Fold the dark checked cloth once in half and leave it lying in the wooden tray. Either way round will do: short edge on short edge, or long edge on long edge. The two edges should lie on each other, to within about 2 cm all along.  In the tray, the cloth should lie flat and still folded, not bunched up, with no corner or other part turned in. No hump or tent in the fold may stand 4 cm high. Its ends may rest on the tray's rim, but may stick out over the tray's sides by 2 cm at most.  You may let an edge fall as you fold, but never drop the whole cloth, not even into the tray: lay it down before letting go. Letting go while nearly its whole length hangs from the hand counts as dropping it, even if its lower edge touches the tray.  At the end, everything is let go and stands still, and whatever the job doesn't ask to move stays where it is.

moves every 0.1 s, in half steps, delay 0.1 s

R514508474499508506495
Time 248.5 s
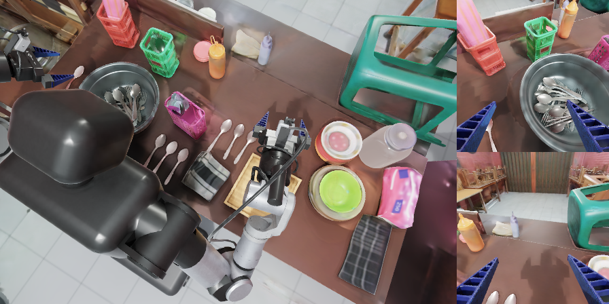C573 R542695338525526593596500474104e497708224 L364699389567558547558498419104e303657293

R527516448498518511495
R532522437496522512500
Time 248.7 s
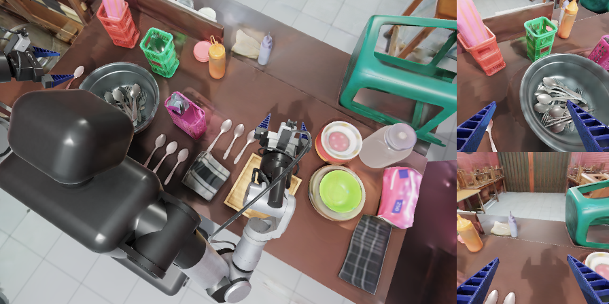C573 R544696335529527592595503470101e496708222 L364699389567558547558498419104e303657293

R532520437496522512493
R531520435496522512494
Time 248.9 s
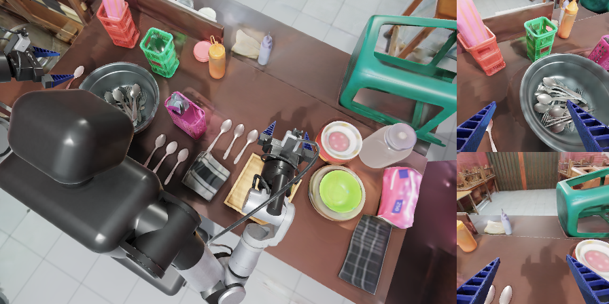C573 R547698328534530589592506462098e492708220 L364699389567558547558498419104e303657293

R531520435496520512500
R532520437496520512494
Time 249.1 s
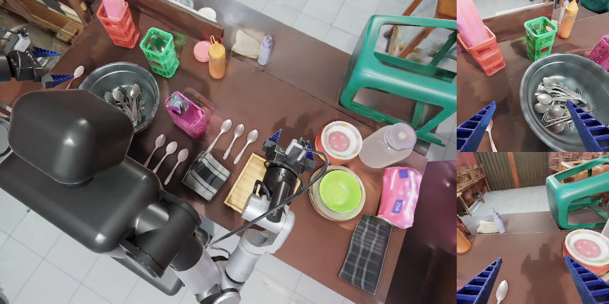C573 R550700322540532586589510455094e490708217 L364699389567558547558498419104e303657293

R534522436497522514494
R533522434496522512500
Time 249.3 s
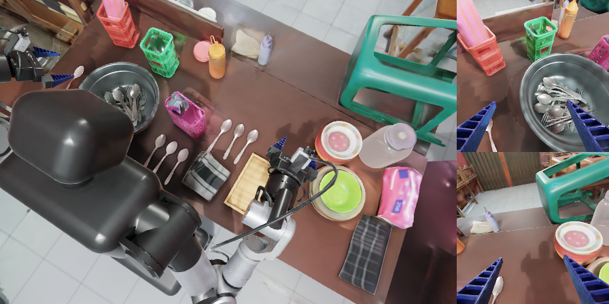C573 R554702315544535583585514449090e487707215 L364699389567558547558498419104e303657293

R533522434496522512494
R533522434496522512494
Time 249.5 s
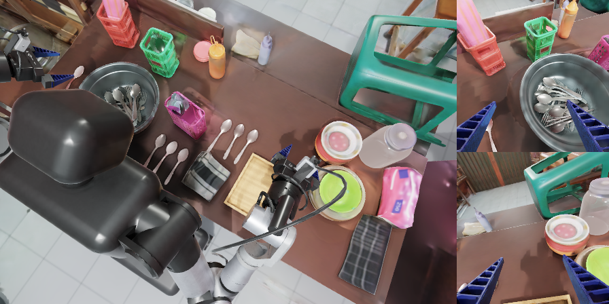C573 R557704309549538578580517442087e485707213 L364699389567558547558498419104e303657293

R533522434496522512500
R533522434497522514494
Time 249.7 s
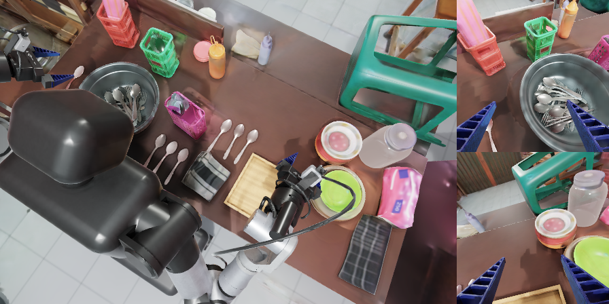C573 R560707302553541574574519436083e484707212 L364699389567558547558498419104e303657293

R533522434497522514494
R533522434497520514500
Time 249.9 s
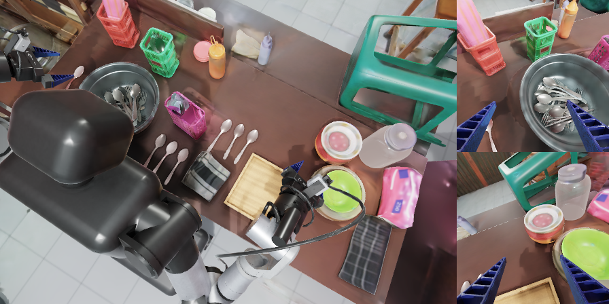C573 R564709296557545569568522430079e483706210 L364699389567558547558498419104e303657293

R534522436496520512493
R534522436496522512494
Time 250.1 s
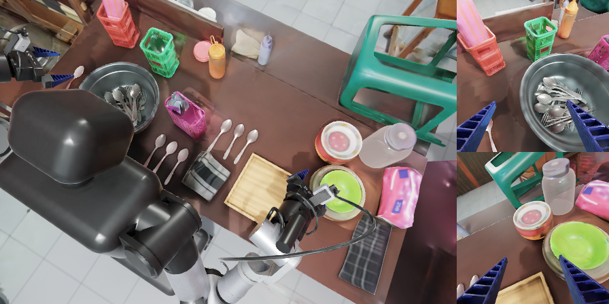C573 R567711289559548565562525425076e482705209 L364699389567558547558498419104e303657293

R531520435496522512500
R533520434496522512494
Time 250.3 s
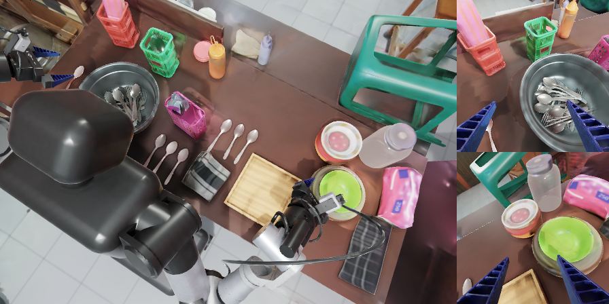C573 R570713283562551559554527420072e482704208 L364699389567558547558498419104e303657293

R533520434496522512494
R531520435497520514500
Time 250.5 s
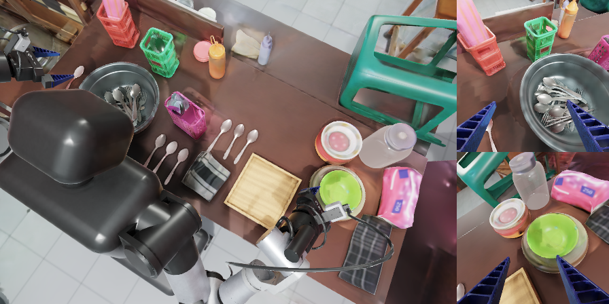C573 R574715276564555554546528416068e483703208 L364699389567558547558498419104e303657293

R533520434495520513494
R533520434495522513494
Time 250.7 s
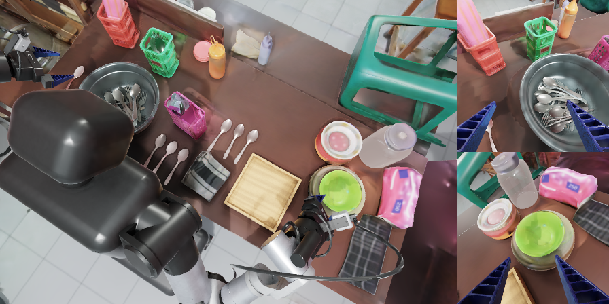C573 R577717269565559548539529413066e484702207 L364699389567558547558498419104e303657293

R531520435496522512500
R531520435497522514494
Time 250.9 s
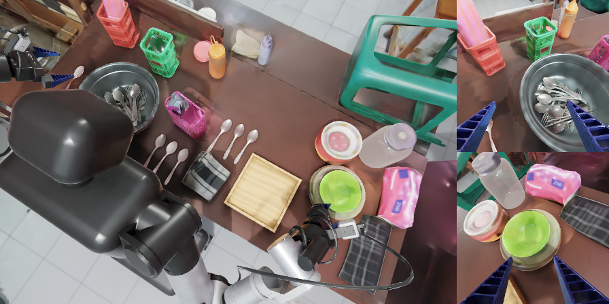C573 R579719264566562544533529410062e485701206 L364699389567558547558498419104e303657293

R531520435497522514494
R533520434496520512500
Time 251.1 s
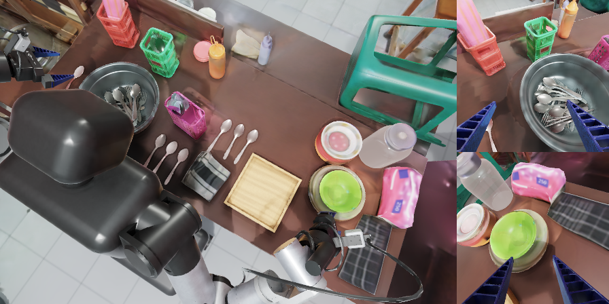C573 R583721256566566536522530407058e487699206 L364699389567558547558498419104e303657293

R531522435496520512494
R531522435498522511494
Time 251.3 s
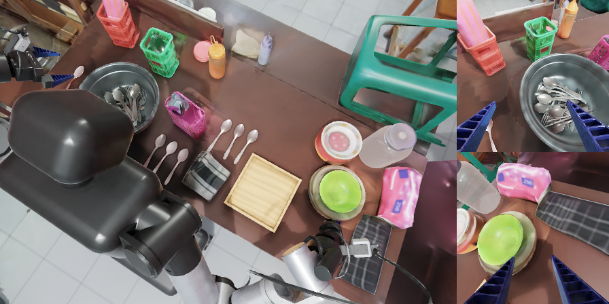C573 R587723249565570531514529405055e489698205 L364699389567558547558498419104e303657293

R531522438499522513500
R531524438497522514494
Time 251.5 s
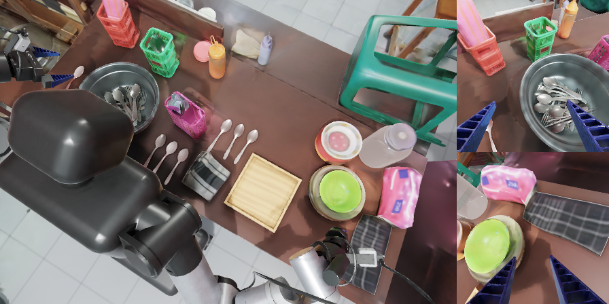C573 R590726243564572525505529404051e491697205 L364699389567558547558498419104e303657293

R531526438496520512495
R530530441496520512500
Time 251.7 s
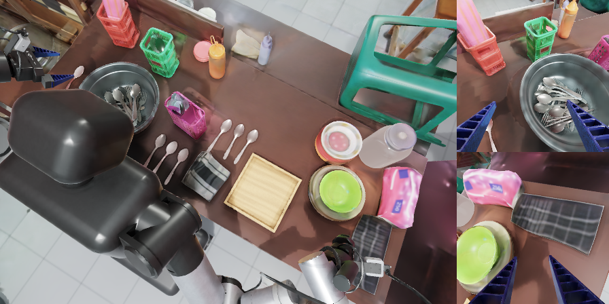C573 R592727238563575521498528404049e493695205 L364699389567558547558498419104e303657293

R527536443497520514500
R525538444499518513500
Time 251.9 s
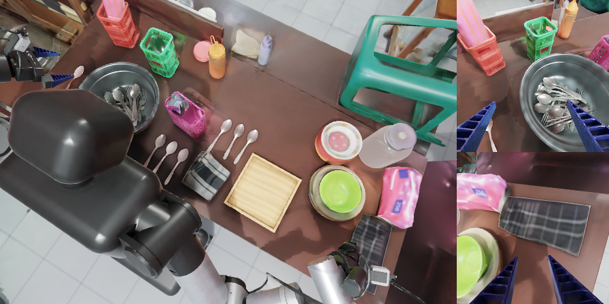C573 R596731230560578514488526404046e497693206 L364699389567558547558498419104e303657293

R527540443498518511500
R518522466497512507500
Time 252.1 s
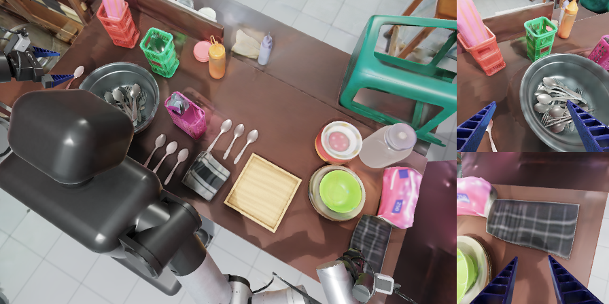C573 R599735224558581510480525405046e500692207 L364699389567558547558498419104e303657293

R516524470497510507500
R521536457498514508500
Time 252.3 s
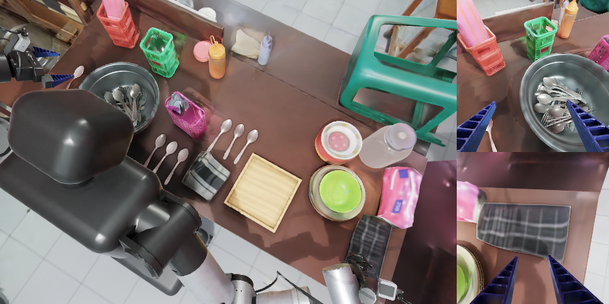C573 R601738221556583507476524406046e502691208 L364699389567558547558498419104e303657293

R522542451498516511500
R515526468498512508500
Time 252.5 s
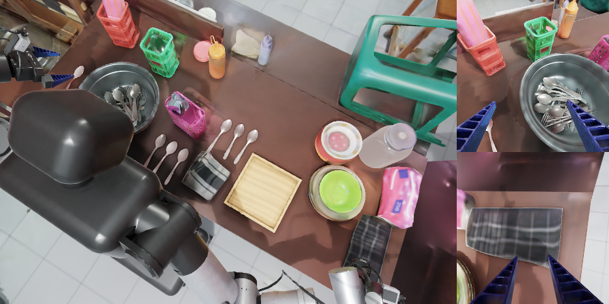C573 R603742216553584503470522407046e504690209 L364699389567558547558498419104e303657293

R514520474499510506500
R514522474498508504500
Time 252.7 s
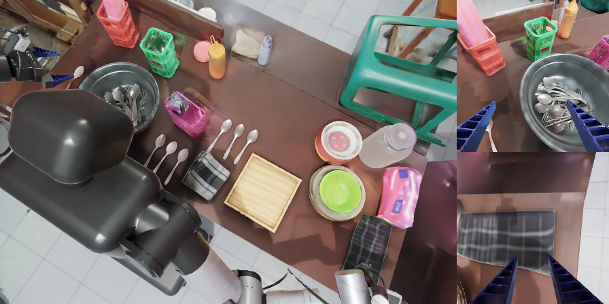C573 R604744214552586501467521408046e507689210 L364699389567558547558498419104e303657293

R512522475498508504500
R510518479501506504500
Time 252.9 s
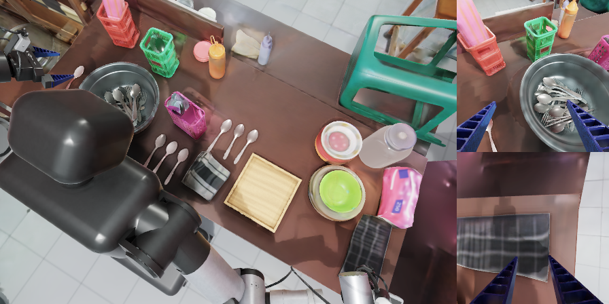C573 R606746210550587498463520409046e509687212 L364699389567558547558498419104e303657293

R508512483499506503500
R507510488499506503500
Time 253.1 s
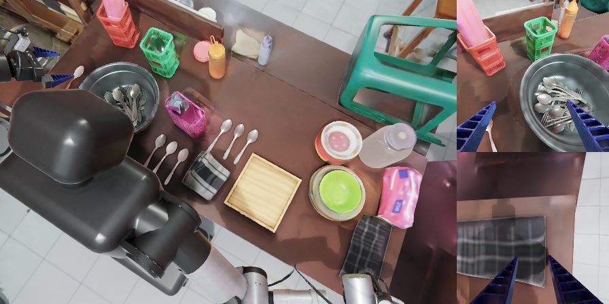C573 R606748208549587497461519410046e511686213 L364699389567558547558498419104e303657293

R506508491
R506508491499502503500
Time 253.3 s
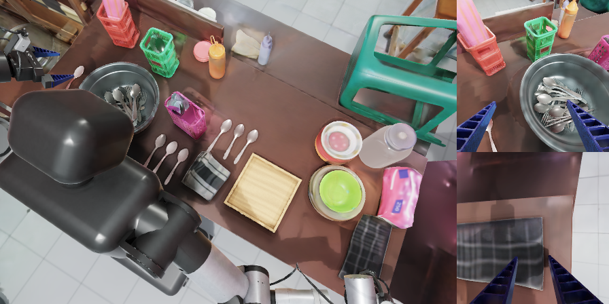C573 R607749207548588496459519411046e512686214 L364699389567558547558498419104e303657293

R505508489
R506506491498504501500
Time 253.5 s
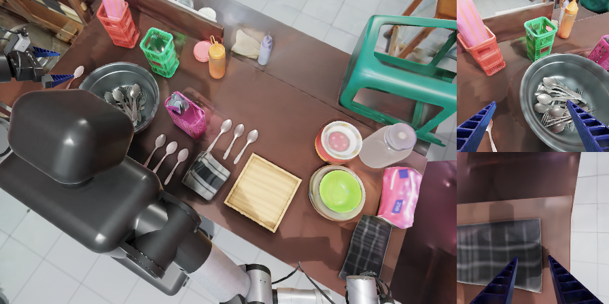C573 R607750206547588496458518411046e513685215 L364699389567558547558498419104e303657293

R504506492
R503502498
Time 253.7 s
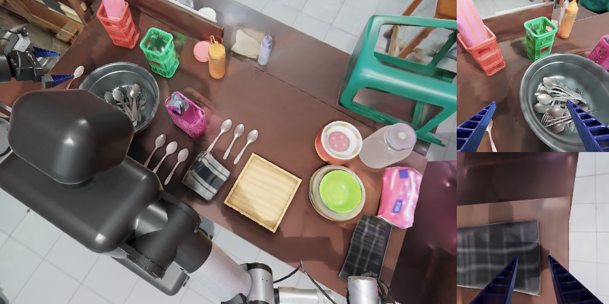C573 R608751205546588495457518412046e514685215 L364699389567558547558498419104e303657293

hold
hold
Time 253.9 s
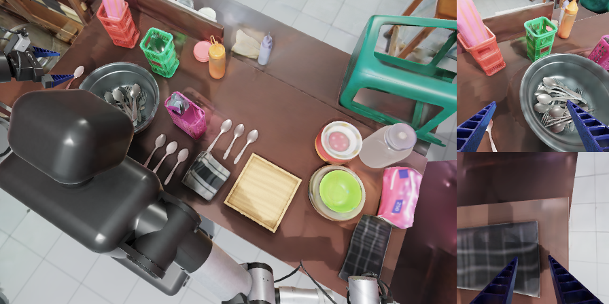C573 R608751205546588495456517412046e514684215 L364699389567558547558498419104e303657293

hold
R500504500
R500510500
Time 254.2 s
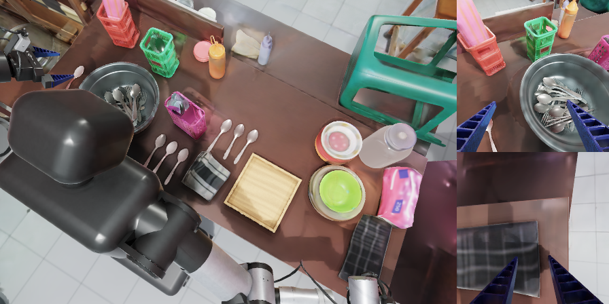C573 R608751205547588494456517412046e514684215 L364699389567558547558498419104e303657293

R498512501
R497514499
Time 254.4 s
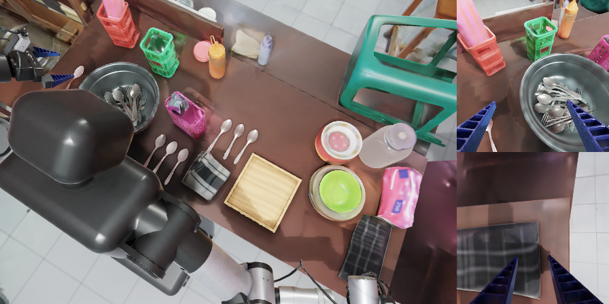C573 R608752205547588494457517412046e514685216 L364699389567558547558498419104e303657293

R497516499
R496516501
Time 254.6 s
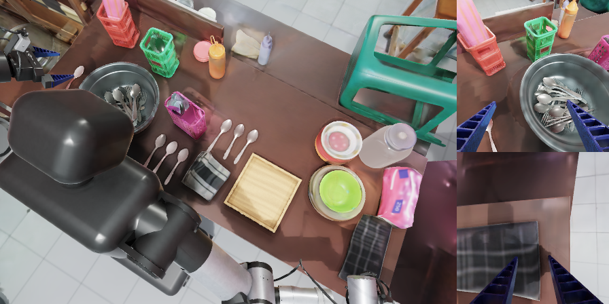C573 R608753205547588494457518412046e514685216 L364699389567558547558498419104e303657293

R496514501
R498514501501502502500
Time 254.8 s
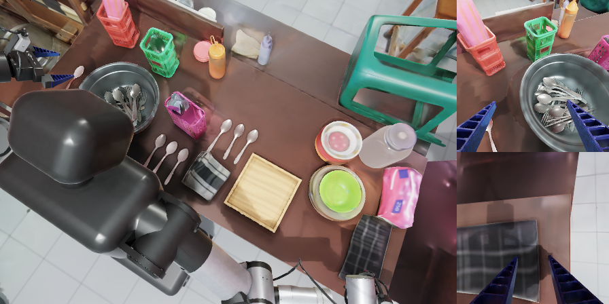C573 R608754205547588494457517412046e514686216 L364699389567558547558498419104e303657293

R499514498
R499512498
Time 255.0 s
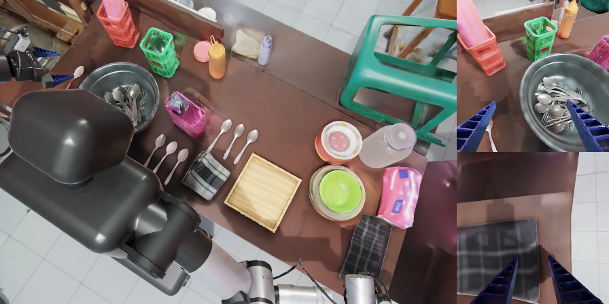C573 R608756205546589495456518412046e514686217 L364699389567558547558498419104e303657293

R500510500
R500510500
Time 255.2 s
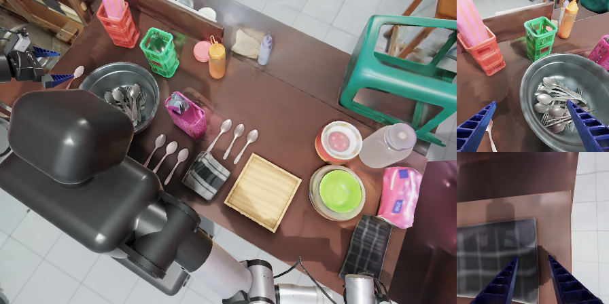C573 R608756205546589495456518412046e514686217 L364699389567558547558498419104e303657293

R497512499
R497514499
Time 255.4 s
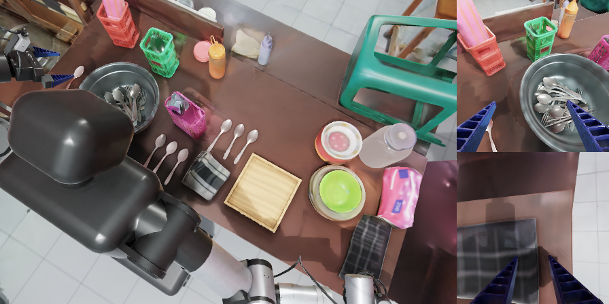C573 R608757205546588494456518412046e514686217 L364699389567558547558498419104e303657293

R498512501
R500500500
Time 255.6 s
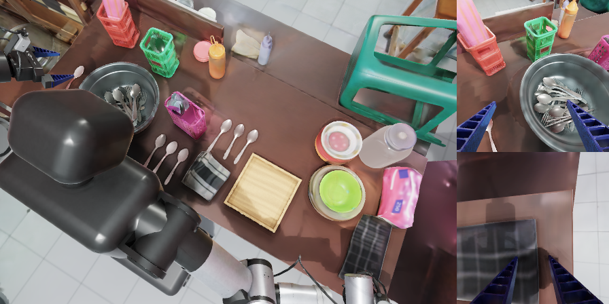C573 R608757205547588494456518412046e514686218 L364699389567558547558498419104e303657293

R500500500500500500500
hold
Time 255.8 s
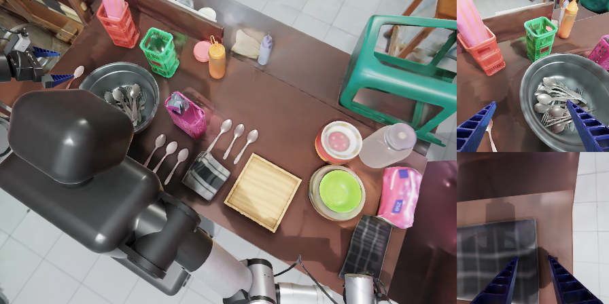C573 R608757205546588494456518412046e515686218 L364699389567558547558498419104e303657293

hold
hold
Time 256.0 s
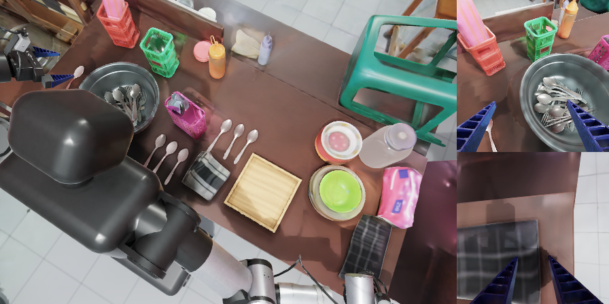C573 R609757205547588494456518412046e514686217 L364699389567558547558498419104e303657293

hold
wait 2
R500500500500500500460
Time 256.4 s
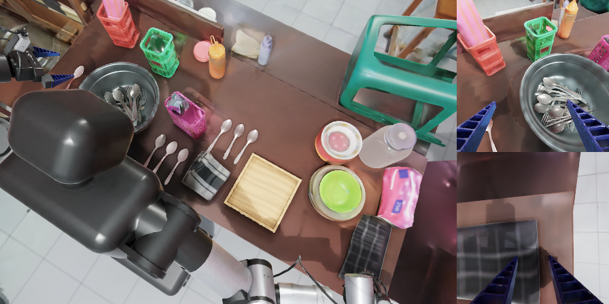C573 R608757205547588494456518412046e514686217 L364699389567558547558498419104e303657293

R500500500500500500460
R500500500500500500468
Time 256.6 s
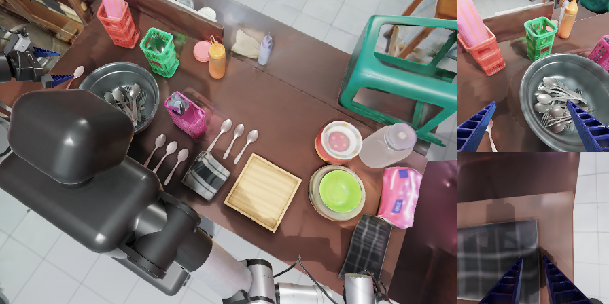C573 R608757205547588494456518412022e514686217 L364699389567558547558498419104e303657293

R500500500500500500488
R500500500500500500492
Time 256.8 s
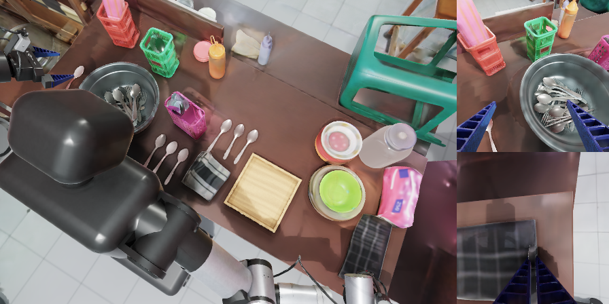C573 R608757205547588494456518412009e514686217 L364699389567558547558498419104e303657293

R500500500500500500492
R500500500500500500492
R487464513498514501492
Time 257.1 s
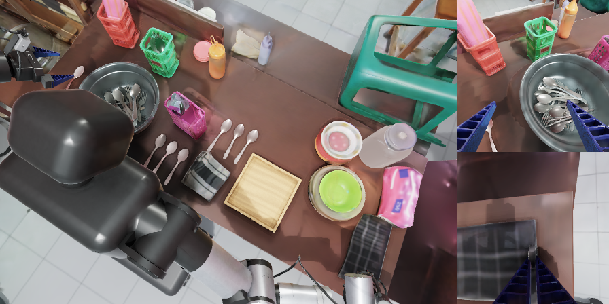C573 R608757205547588494456518412009e514686217 L364699389567558547558498419104e303657293

R475428527498530504492
R476412536494530502492
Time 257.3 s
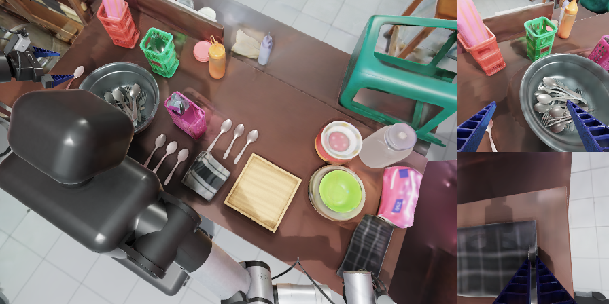C573 R606753207544589490448517416009e513687216 L364699389567558547558498419104e303657293

R474418537494530502492
R470434537495530503492
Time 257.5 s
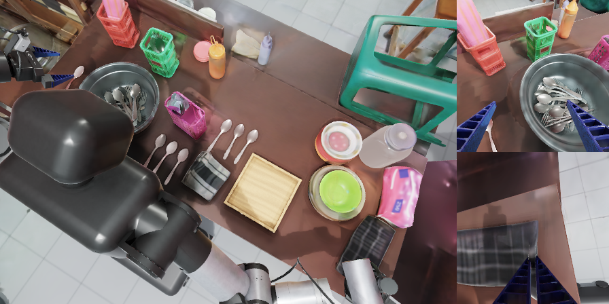C573 R602744210541589483437515424009e512686215 L364699389567558547558498419104e303657293

R467446537496532505492
R464456539497534507492
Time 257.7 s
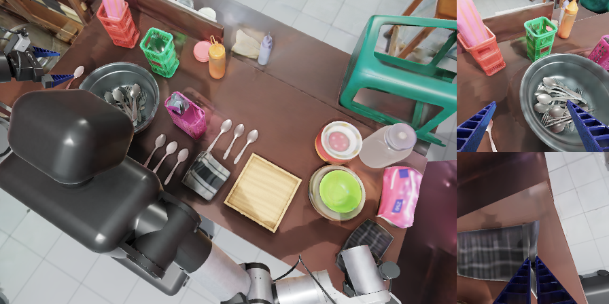C573 R600739213539590478430513430009e513686215 L364699389567558547558498419104e303657293

R464458539497534507492
R462460540497534507492e522472511
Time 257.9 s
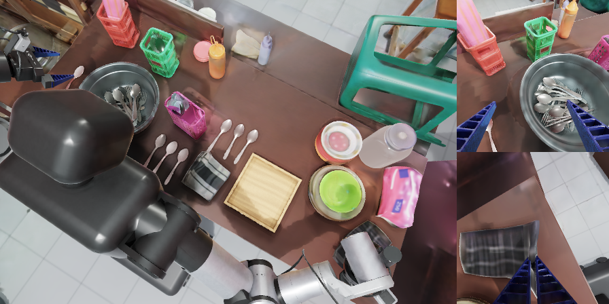C573 R594734217531591472419510443009e516684218 L364699389567558547558498419104e303657293

R463460537499534506492e522452497
R461462531496534508492
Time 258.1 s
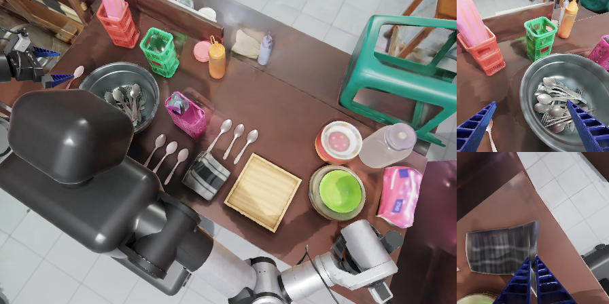C573 R590730222525592468411508454009e518681219 L364699389567558547558498419104e303657293

R458464531496534508492
R457464526493534507492
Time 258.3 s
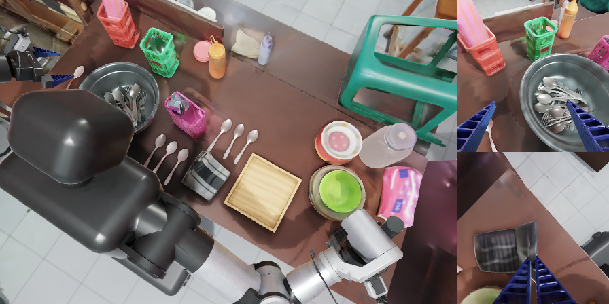C573 R586726226518592466406506467009e521673218 L364699389567558547558498419104e303657293

R457466526493536507492
R459464525494536509492
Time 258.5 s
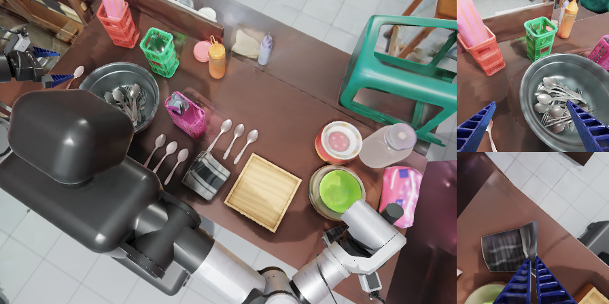C573 R581723230510592463402503480009e523664218 L364699389567558547558498419104e303657293

R459464525496536508492
R460462530494536506492
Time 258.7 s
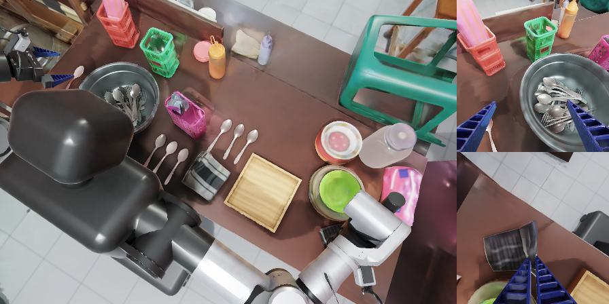C573 R577720232504592461400500490009e524658219 L364699389567558547558498419104e303657293

R458462531496536508492
R460462530497536507492
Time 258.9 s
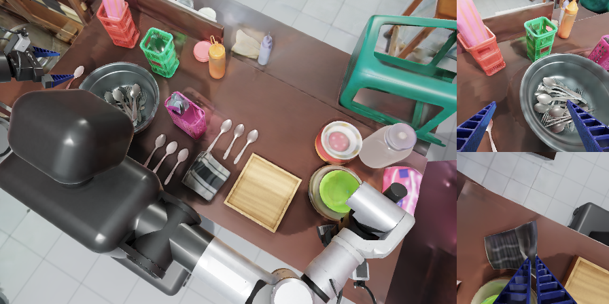C573 R573716236496592460400497504009e526651222 L364699389567558547558498419104e303657293

R461462529497536507492
R461462531497536507492
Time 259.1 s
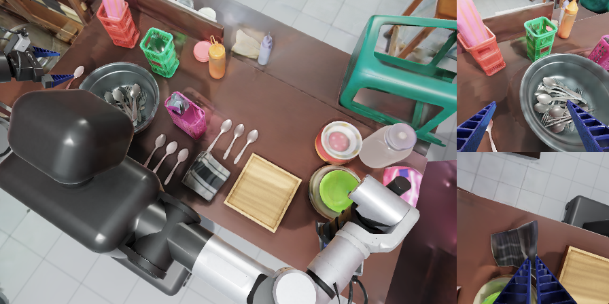C573 R568713240488591461402494518009e527646224 L364699389567558547558498419104e303657293

R461462531496536505492
R480478516497520502492
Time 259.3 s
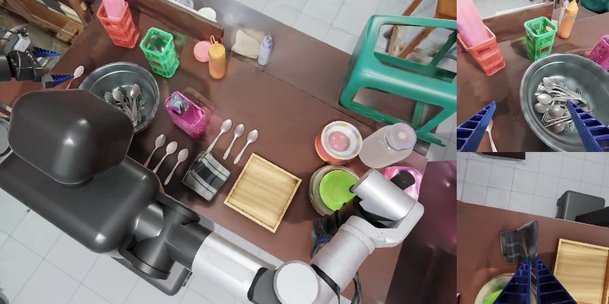C573 R562708244478590463406491534009e527640228 L364699389567558547558498419104e303657293

R498492501
hold
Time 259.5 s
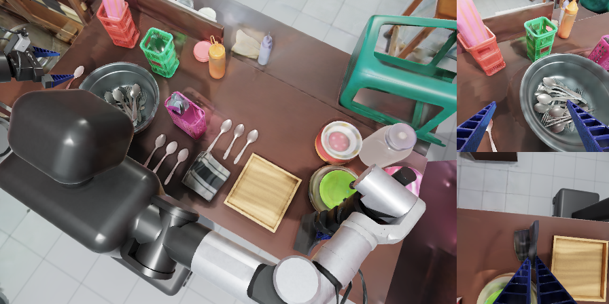C573 R561706246476590463408491539009e527637229 L364699389567558547558498419104e303657293

hold
hold
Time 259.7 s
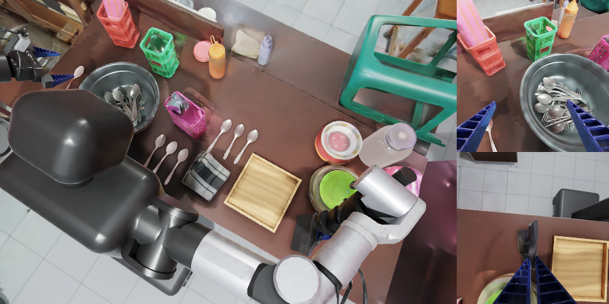C573 R561707246475590463409491539009e527637229 L364699389567558547558498419104e303657293

hold
hold
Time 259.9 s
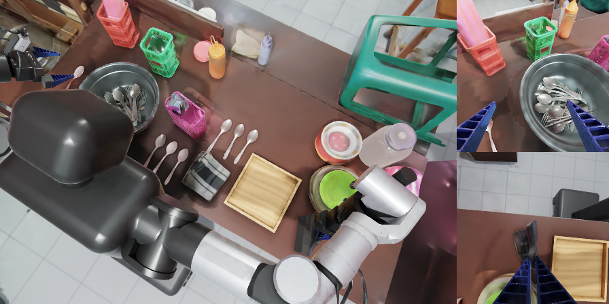C573 R561706246475590463409491539009e527637229 L364699389567558547558498419104e303657293

hold
hold
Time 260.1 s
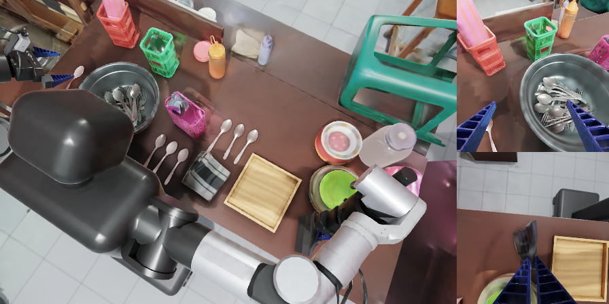C573 R561706246476590463409491539009e527637229 L364699389567558547558498419104e303657293

hold
R481496522499514503492
R462492547502526506492
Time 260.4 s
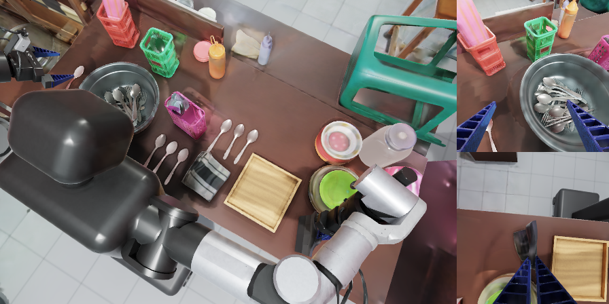C573 R561706246476590463409491539009e527637229 L364699389567558547558498419104e303657293

R468492541501520504492
R468490541501522504492
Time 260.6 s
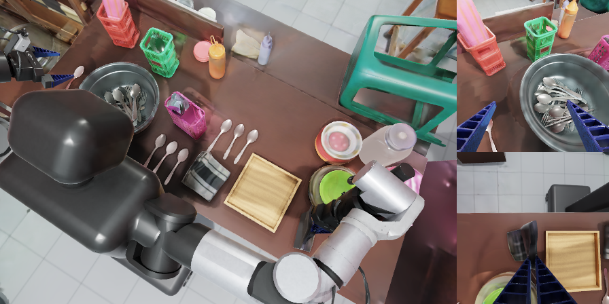C573 R557706250470590467413489548009e527636230 L364699389567558547558498419104e303657293

R460490551502528506492
R468492541501520504492
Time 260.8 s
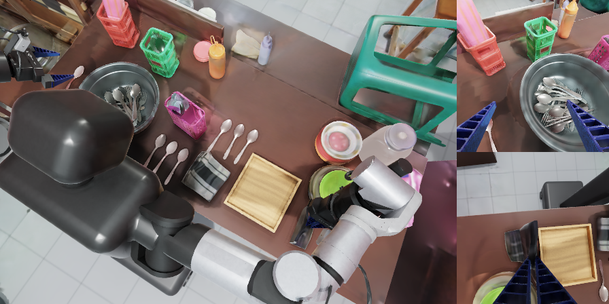C573 R552704256465589472419487558009e527635231 L364699389567558547558498419104e303657293

R469494543501506504492
R461496553
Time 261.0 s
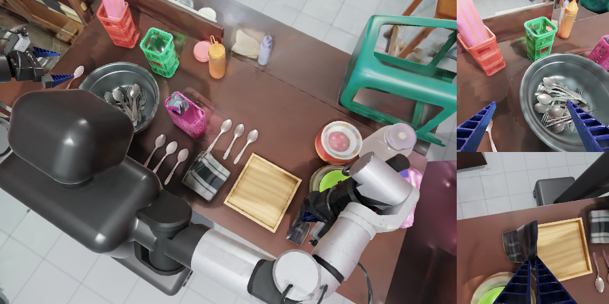C573 R550704259463589474423486562009e527635231 L364699389567558547558498419104e303657293

R457496561502496503492
R474498537
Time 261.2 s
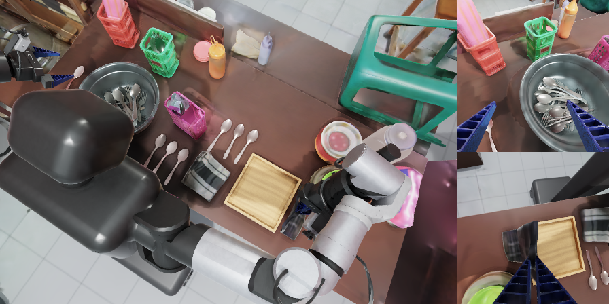C573 R545703266462589475424485563009e528635233 L364699389567558547558498419104e303657293

R472502533501494502492
R460504544501494502492
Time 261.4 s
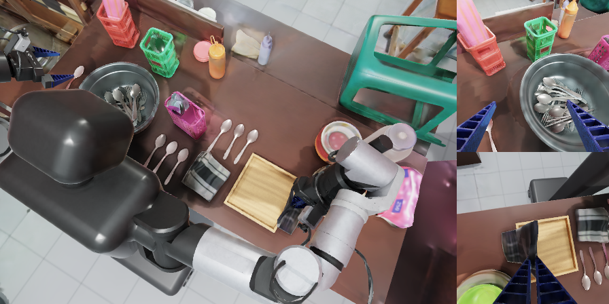C573 R542703269461589475423484562009e528635234 L364699389567558547558498419104e303657293

R449504556502492503492
R470502535
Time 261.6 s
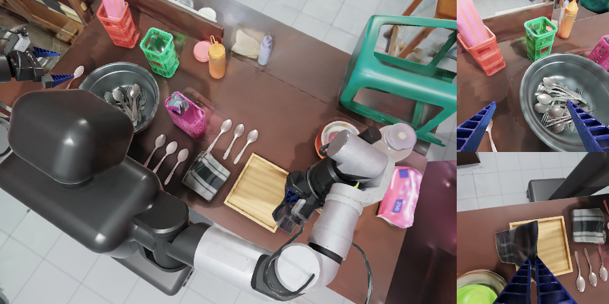C573 R539703273461588474422483561009e529636235 L364699389567558547558498419104e303657293

R466508532502492499492
R454514539502490499492
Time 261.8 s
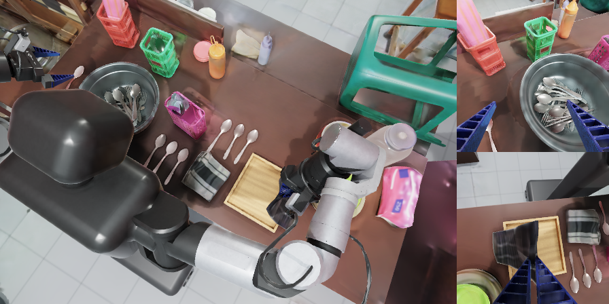C573 R534703277461588474421483559009e529637237 L364699389567558547558498419104e303657293

R442518546501486502492
R466510528500492500492
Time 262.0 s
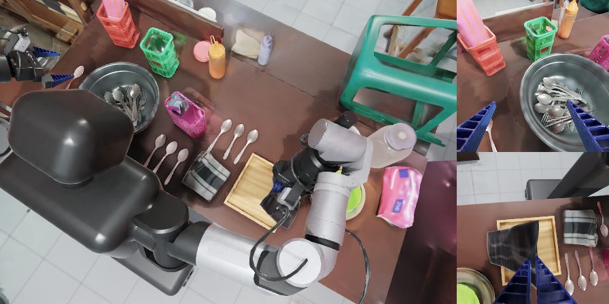C573 R529705281462588472419483556009e530638238 L364699389567558547558498419104e303657293

R465518524502494499492e502494513
R454530529502494499492e501496516
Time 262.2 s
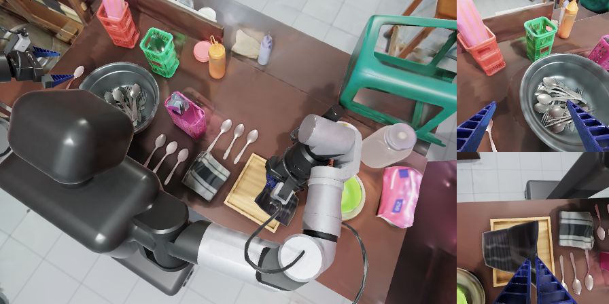C573 R526706284463588472418483554009e530638240 L364699389567558547558498419104e303657293

R449534528498492501492
R448536530498494501492
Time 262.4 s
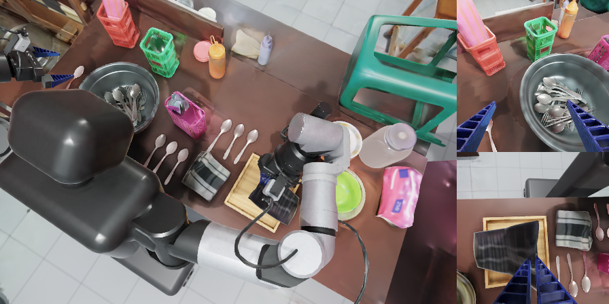C573 R521709287463588471417483552009e531638242 L364699389567558547558498419104e303657293

R448540530500496500492
R452538525
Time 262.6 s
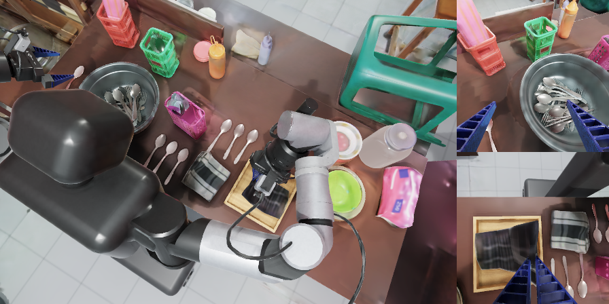C573 R516713290464588470416483551009e531640244 L364699389567558547558498419104e303657293

R454540524
R453544527
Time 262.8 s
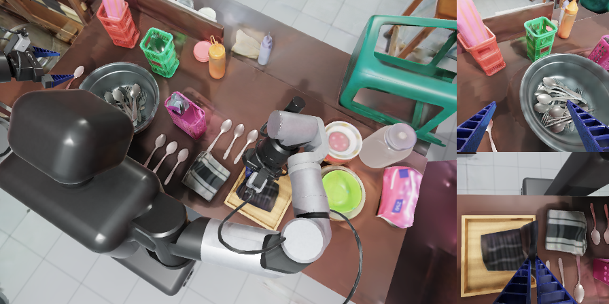C573 R511717293464588470416483551009e532642247 L364699389567558547558498419104e303657293

R459536521
R459534521
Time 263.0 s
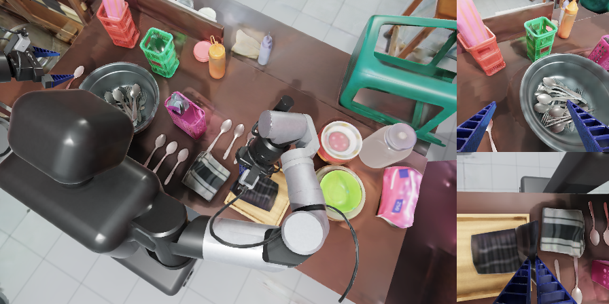C573 R506721296464588470416483551009e533644250 L364699389567558547558498419104e303657293

R453538527
R470530516501496502492
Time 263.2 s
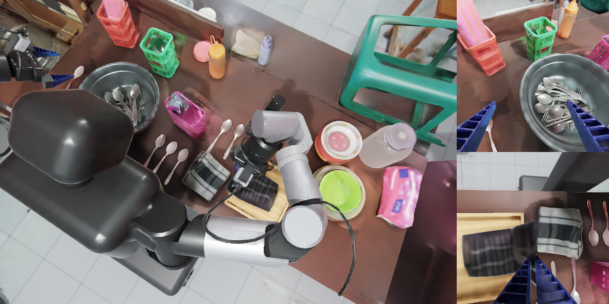C573 R504723298464588470416483551009e533645252 L364699389567558547558498419104e303657293

R491520501
R526504485502500503492
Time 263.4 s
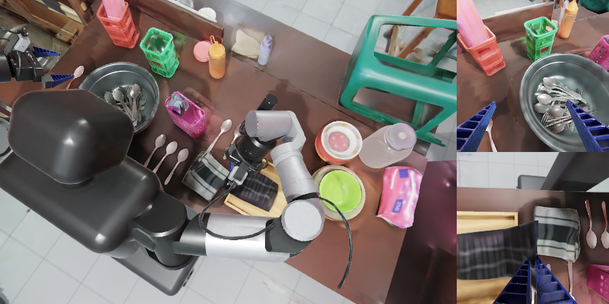C573 R500727299464588470415482550009e533647254 L364699389567558547558498419104e303657293

R550492471503500505492
R549490472
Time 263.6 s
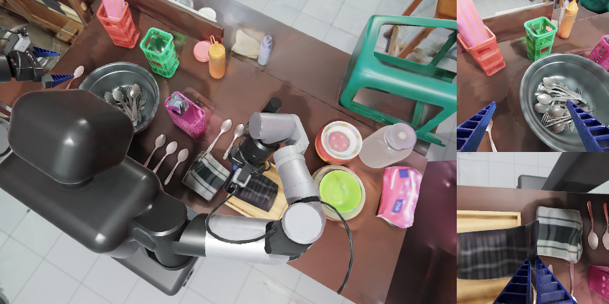C573 R503727297463588471415480548009e533647252 L364699389567558547558498419104e303657293

R545496474502502503492
R554500469503502508492
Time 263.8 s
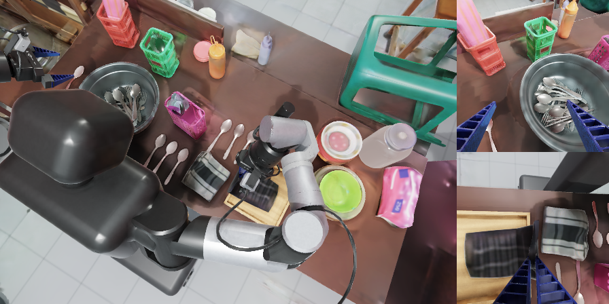C573 R508726294462588471415479548009e533645248 L364699389567558547558498419104e303657293

R550502471
R549510472502502503492
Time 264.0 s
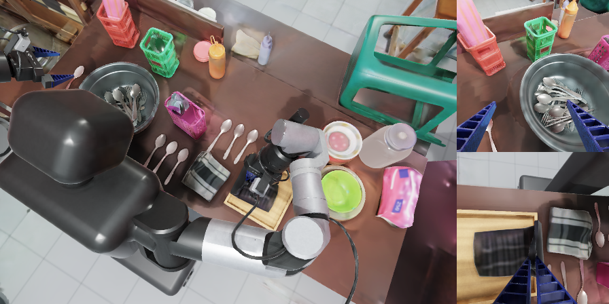C573 R513726292460587472416476548009e532644246 L364699389567558547558498419104e303657293

R554516469503500505492
R552516467
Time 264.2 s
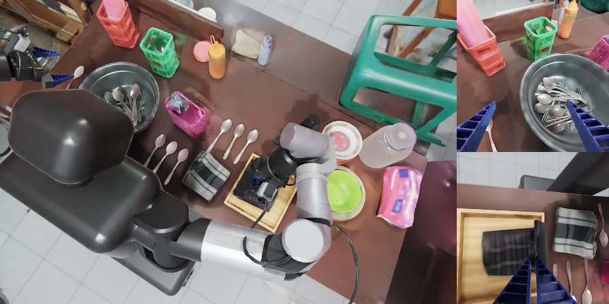C573 R517726289459587473416475547009e532644244 L364699389567558547558498419104e303657293

R547526470501504504492
R549536469503502508492
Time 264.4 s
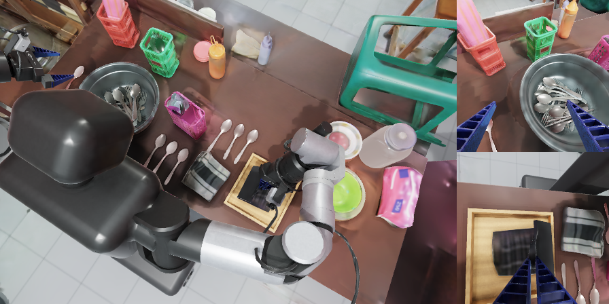C573 R524729285457587474417473548009e532645242 L364699389567558547558498419104e303657293

R543538474502502506492
R539544476502502503492
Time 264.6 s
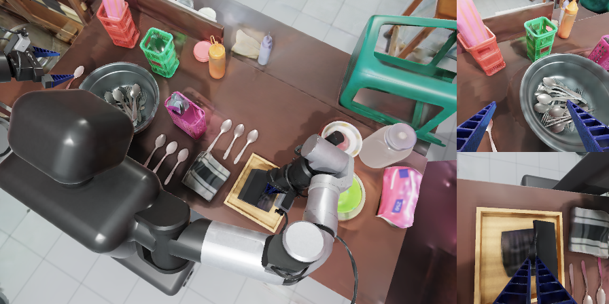C573 R528731283455586475417470547009e532646242 L364699389567558547558498419104e303657293

R537548480503502505492
R534546479
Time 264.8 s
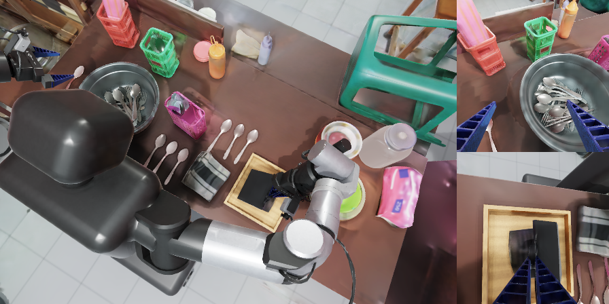C573 R533737280453585477418468547009e533649243 L364699389567558547558498419104e303657293

R518528488
R512526492
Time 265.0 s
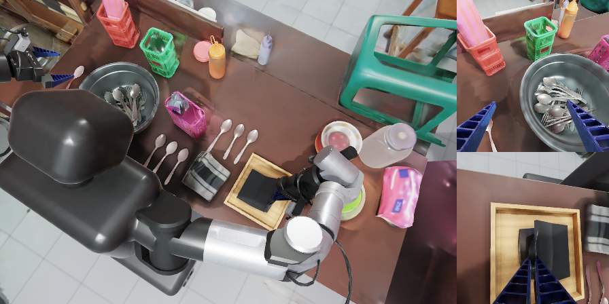C573 R536740278452585477419467548009e533651244 L364699389567558547558498419104e303657293

R511530495501500502492
R510530493
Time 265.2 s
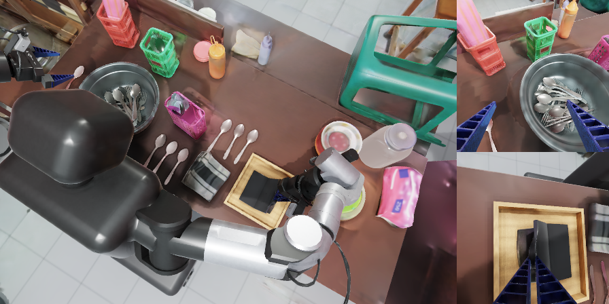C573 R537743277452585477419466548009e533653245 L364699389567558547558498419104e303657293

R508524494
R507520496
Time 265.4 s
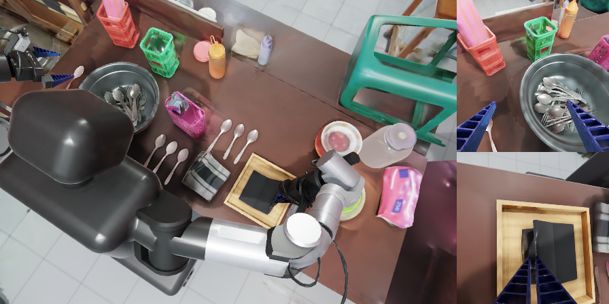C573 R538745277451584478419466548009e533655246 L364699389567558547558498419104e303657293

R505518497
R505516497
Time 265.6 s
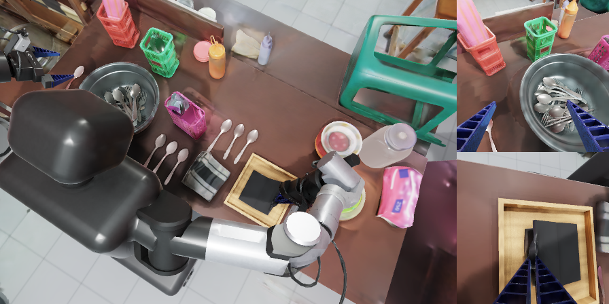C573 R539747276451584478419466548009e533656246 L364699389567558547558498419104e303657293

R505516497
R505516497
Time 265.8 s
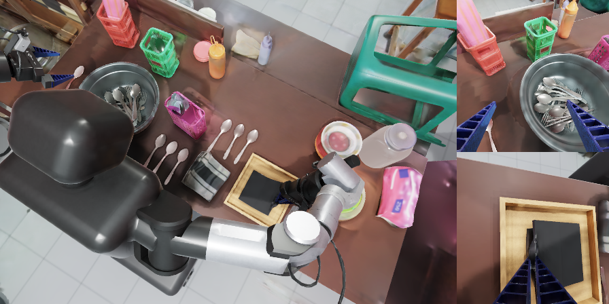C573 R540748276451584478419466548009e533657247 L364699389567558547558498419104e303657293

R503516498
R502510499
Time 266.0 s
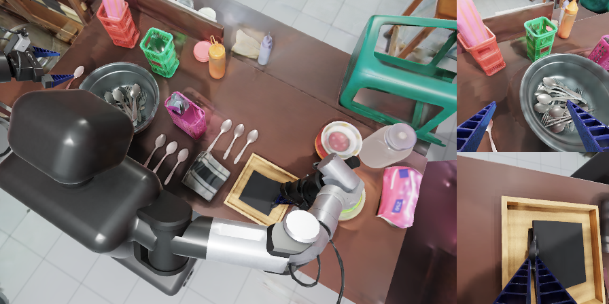C573 R540749276451584478419466548009e533658247 L364699389567558547558498419104e303657293

R500506500
hold
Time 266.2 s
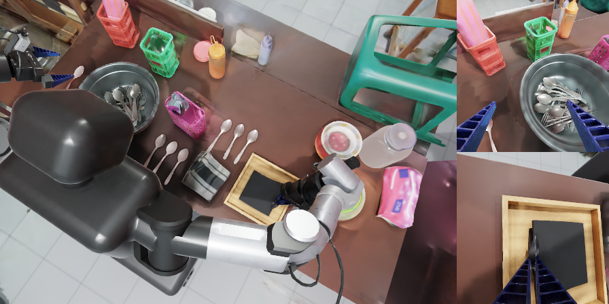C573 R540750276451584478419466548009e533658247 L364699389567558547558498419104e303657293

hold
R500502500500498500518
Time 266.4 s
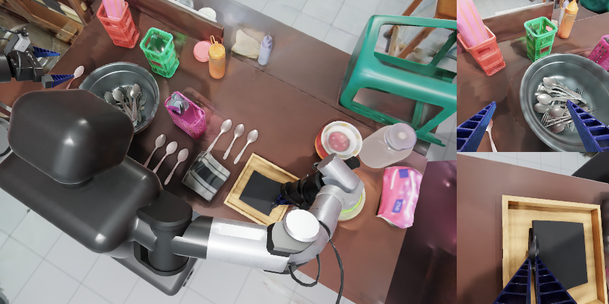C573 R540750276451584478419466548009e533658247 L364699389567558547558498419104e303657293

R500502500500498500518
R500502500500500500513
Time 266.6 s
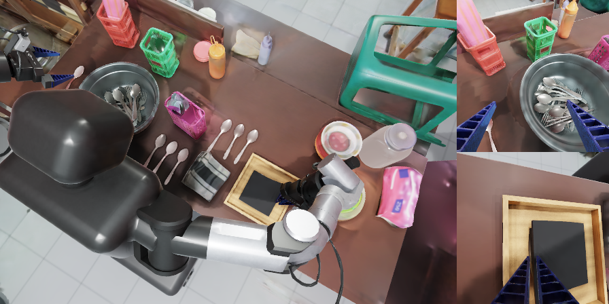C573 R540750275451584478419466548018e533658248 L364699389567558547558498419104e303657293

hold
hold
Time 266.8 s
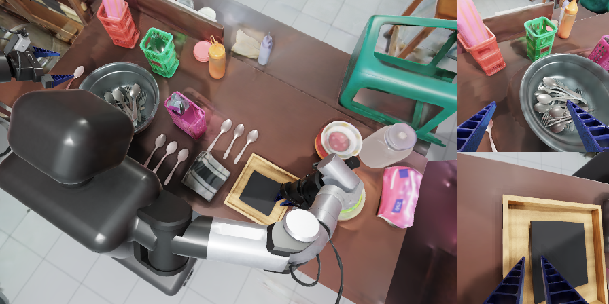C573 R540750275451584478419466548025e533658248 L364699389567558547558498419104e303657293

hold
hold
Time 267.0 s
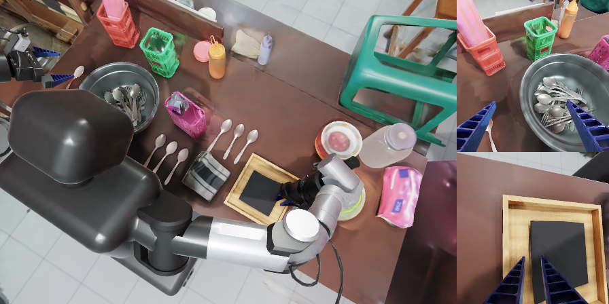C573 R540750275451584478419466548025e533658248 L364699389567558547558498419104e303657293

R508458497503502493509
R514416493504502485509
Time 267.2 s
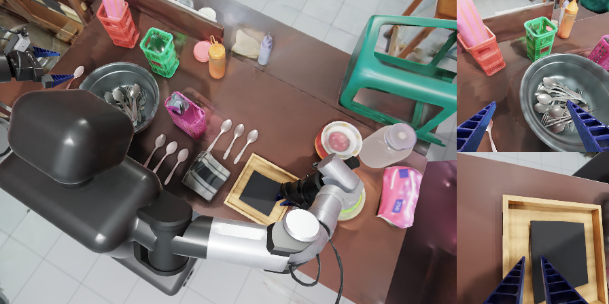C573 R540749275452585478419467548027e533656246 L364699389567558547558498419104e303657293

R518394495507502481512
R514398495507500481508
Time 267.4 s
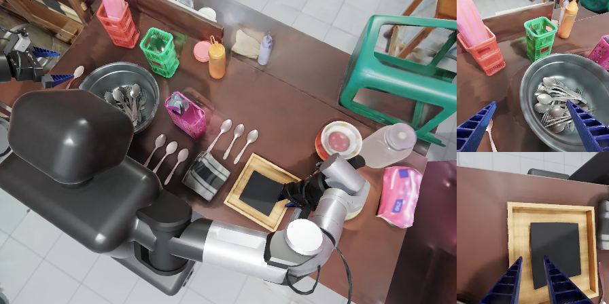C573 R542740274457588480418471549035e532649241 L364699389567558547558498419104e303657293

R508440497504500488505
R500482500
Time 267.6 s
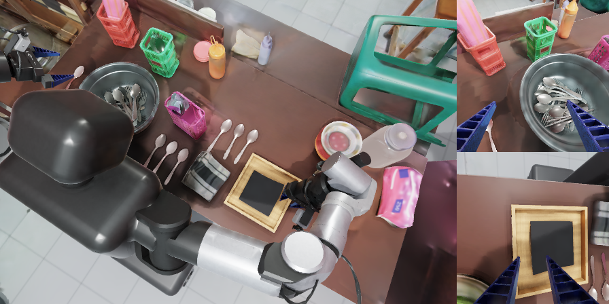C573 R544732274462590481417475549040e531643237 L364699389567558547558498419104e303657293

hold
hold
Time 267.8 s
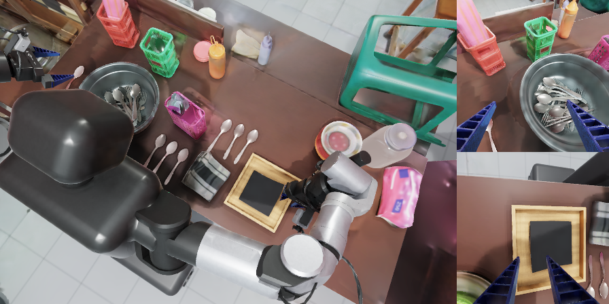C573 R544730274463591482416475548041e530641236 L364699389567558547558498419104e303657293

hold
hold
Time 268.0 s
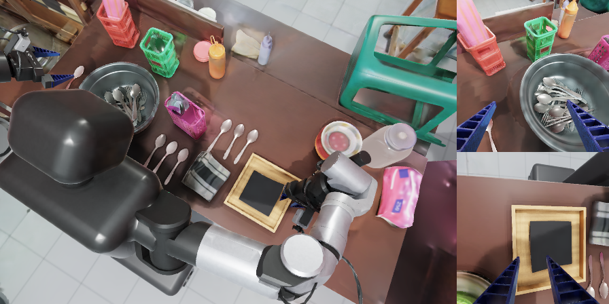C573 R544730274463591482416476548041e530641236 L364699389567558547558498419104e303657293

hold
hold
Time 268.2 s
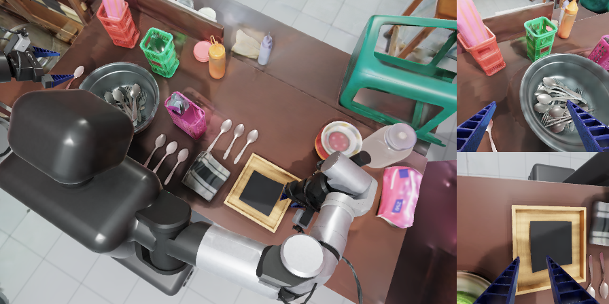C573 R544730274463591482416476548041e530641236 L364699389567558547558498419104e303657293

hold
hold
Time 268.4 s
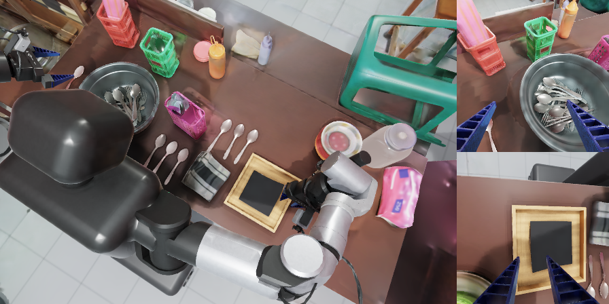C573 R544730274463591482416476548041e530641236 L364699389567558547558498419104e303657293

hold
hold
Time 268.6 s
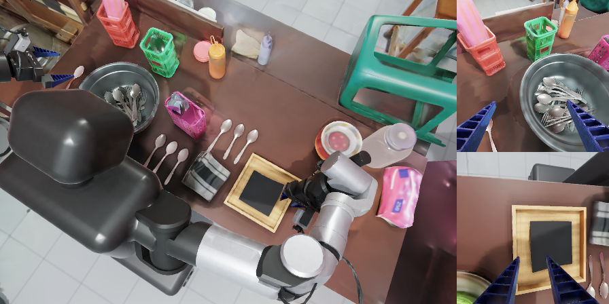C573 R544729274463591482416476548041e530641236 L364699389567558547558498419104e303657293

hold
hold
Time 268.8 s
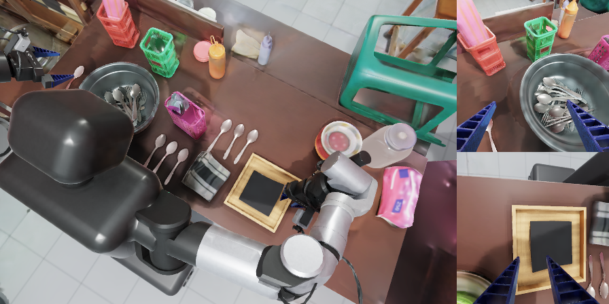C573 R544729274463591482416476548041e530641236 L364699389567558547558498419104e303657293

hold
hold
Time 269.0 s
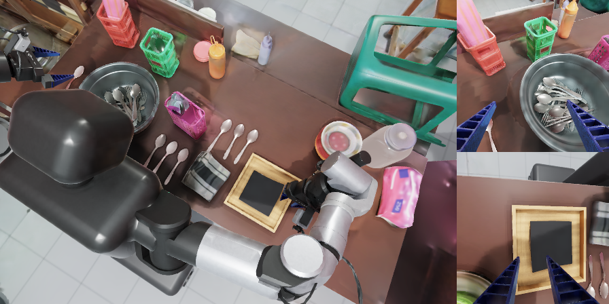C573 R544729274463591482416476548041e530641236 L364699389567558547558498419104e303657293

done
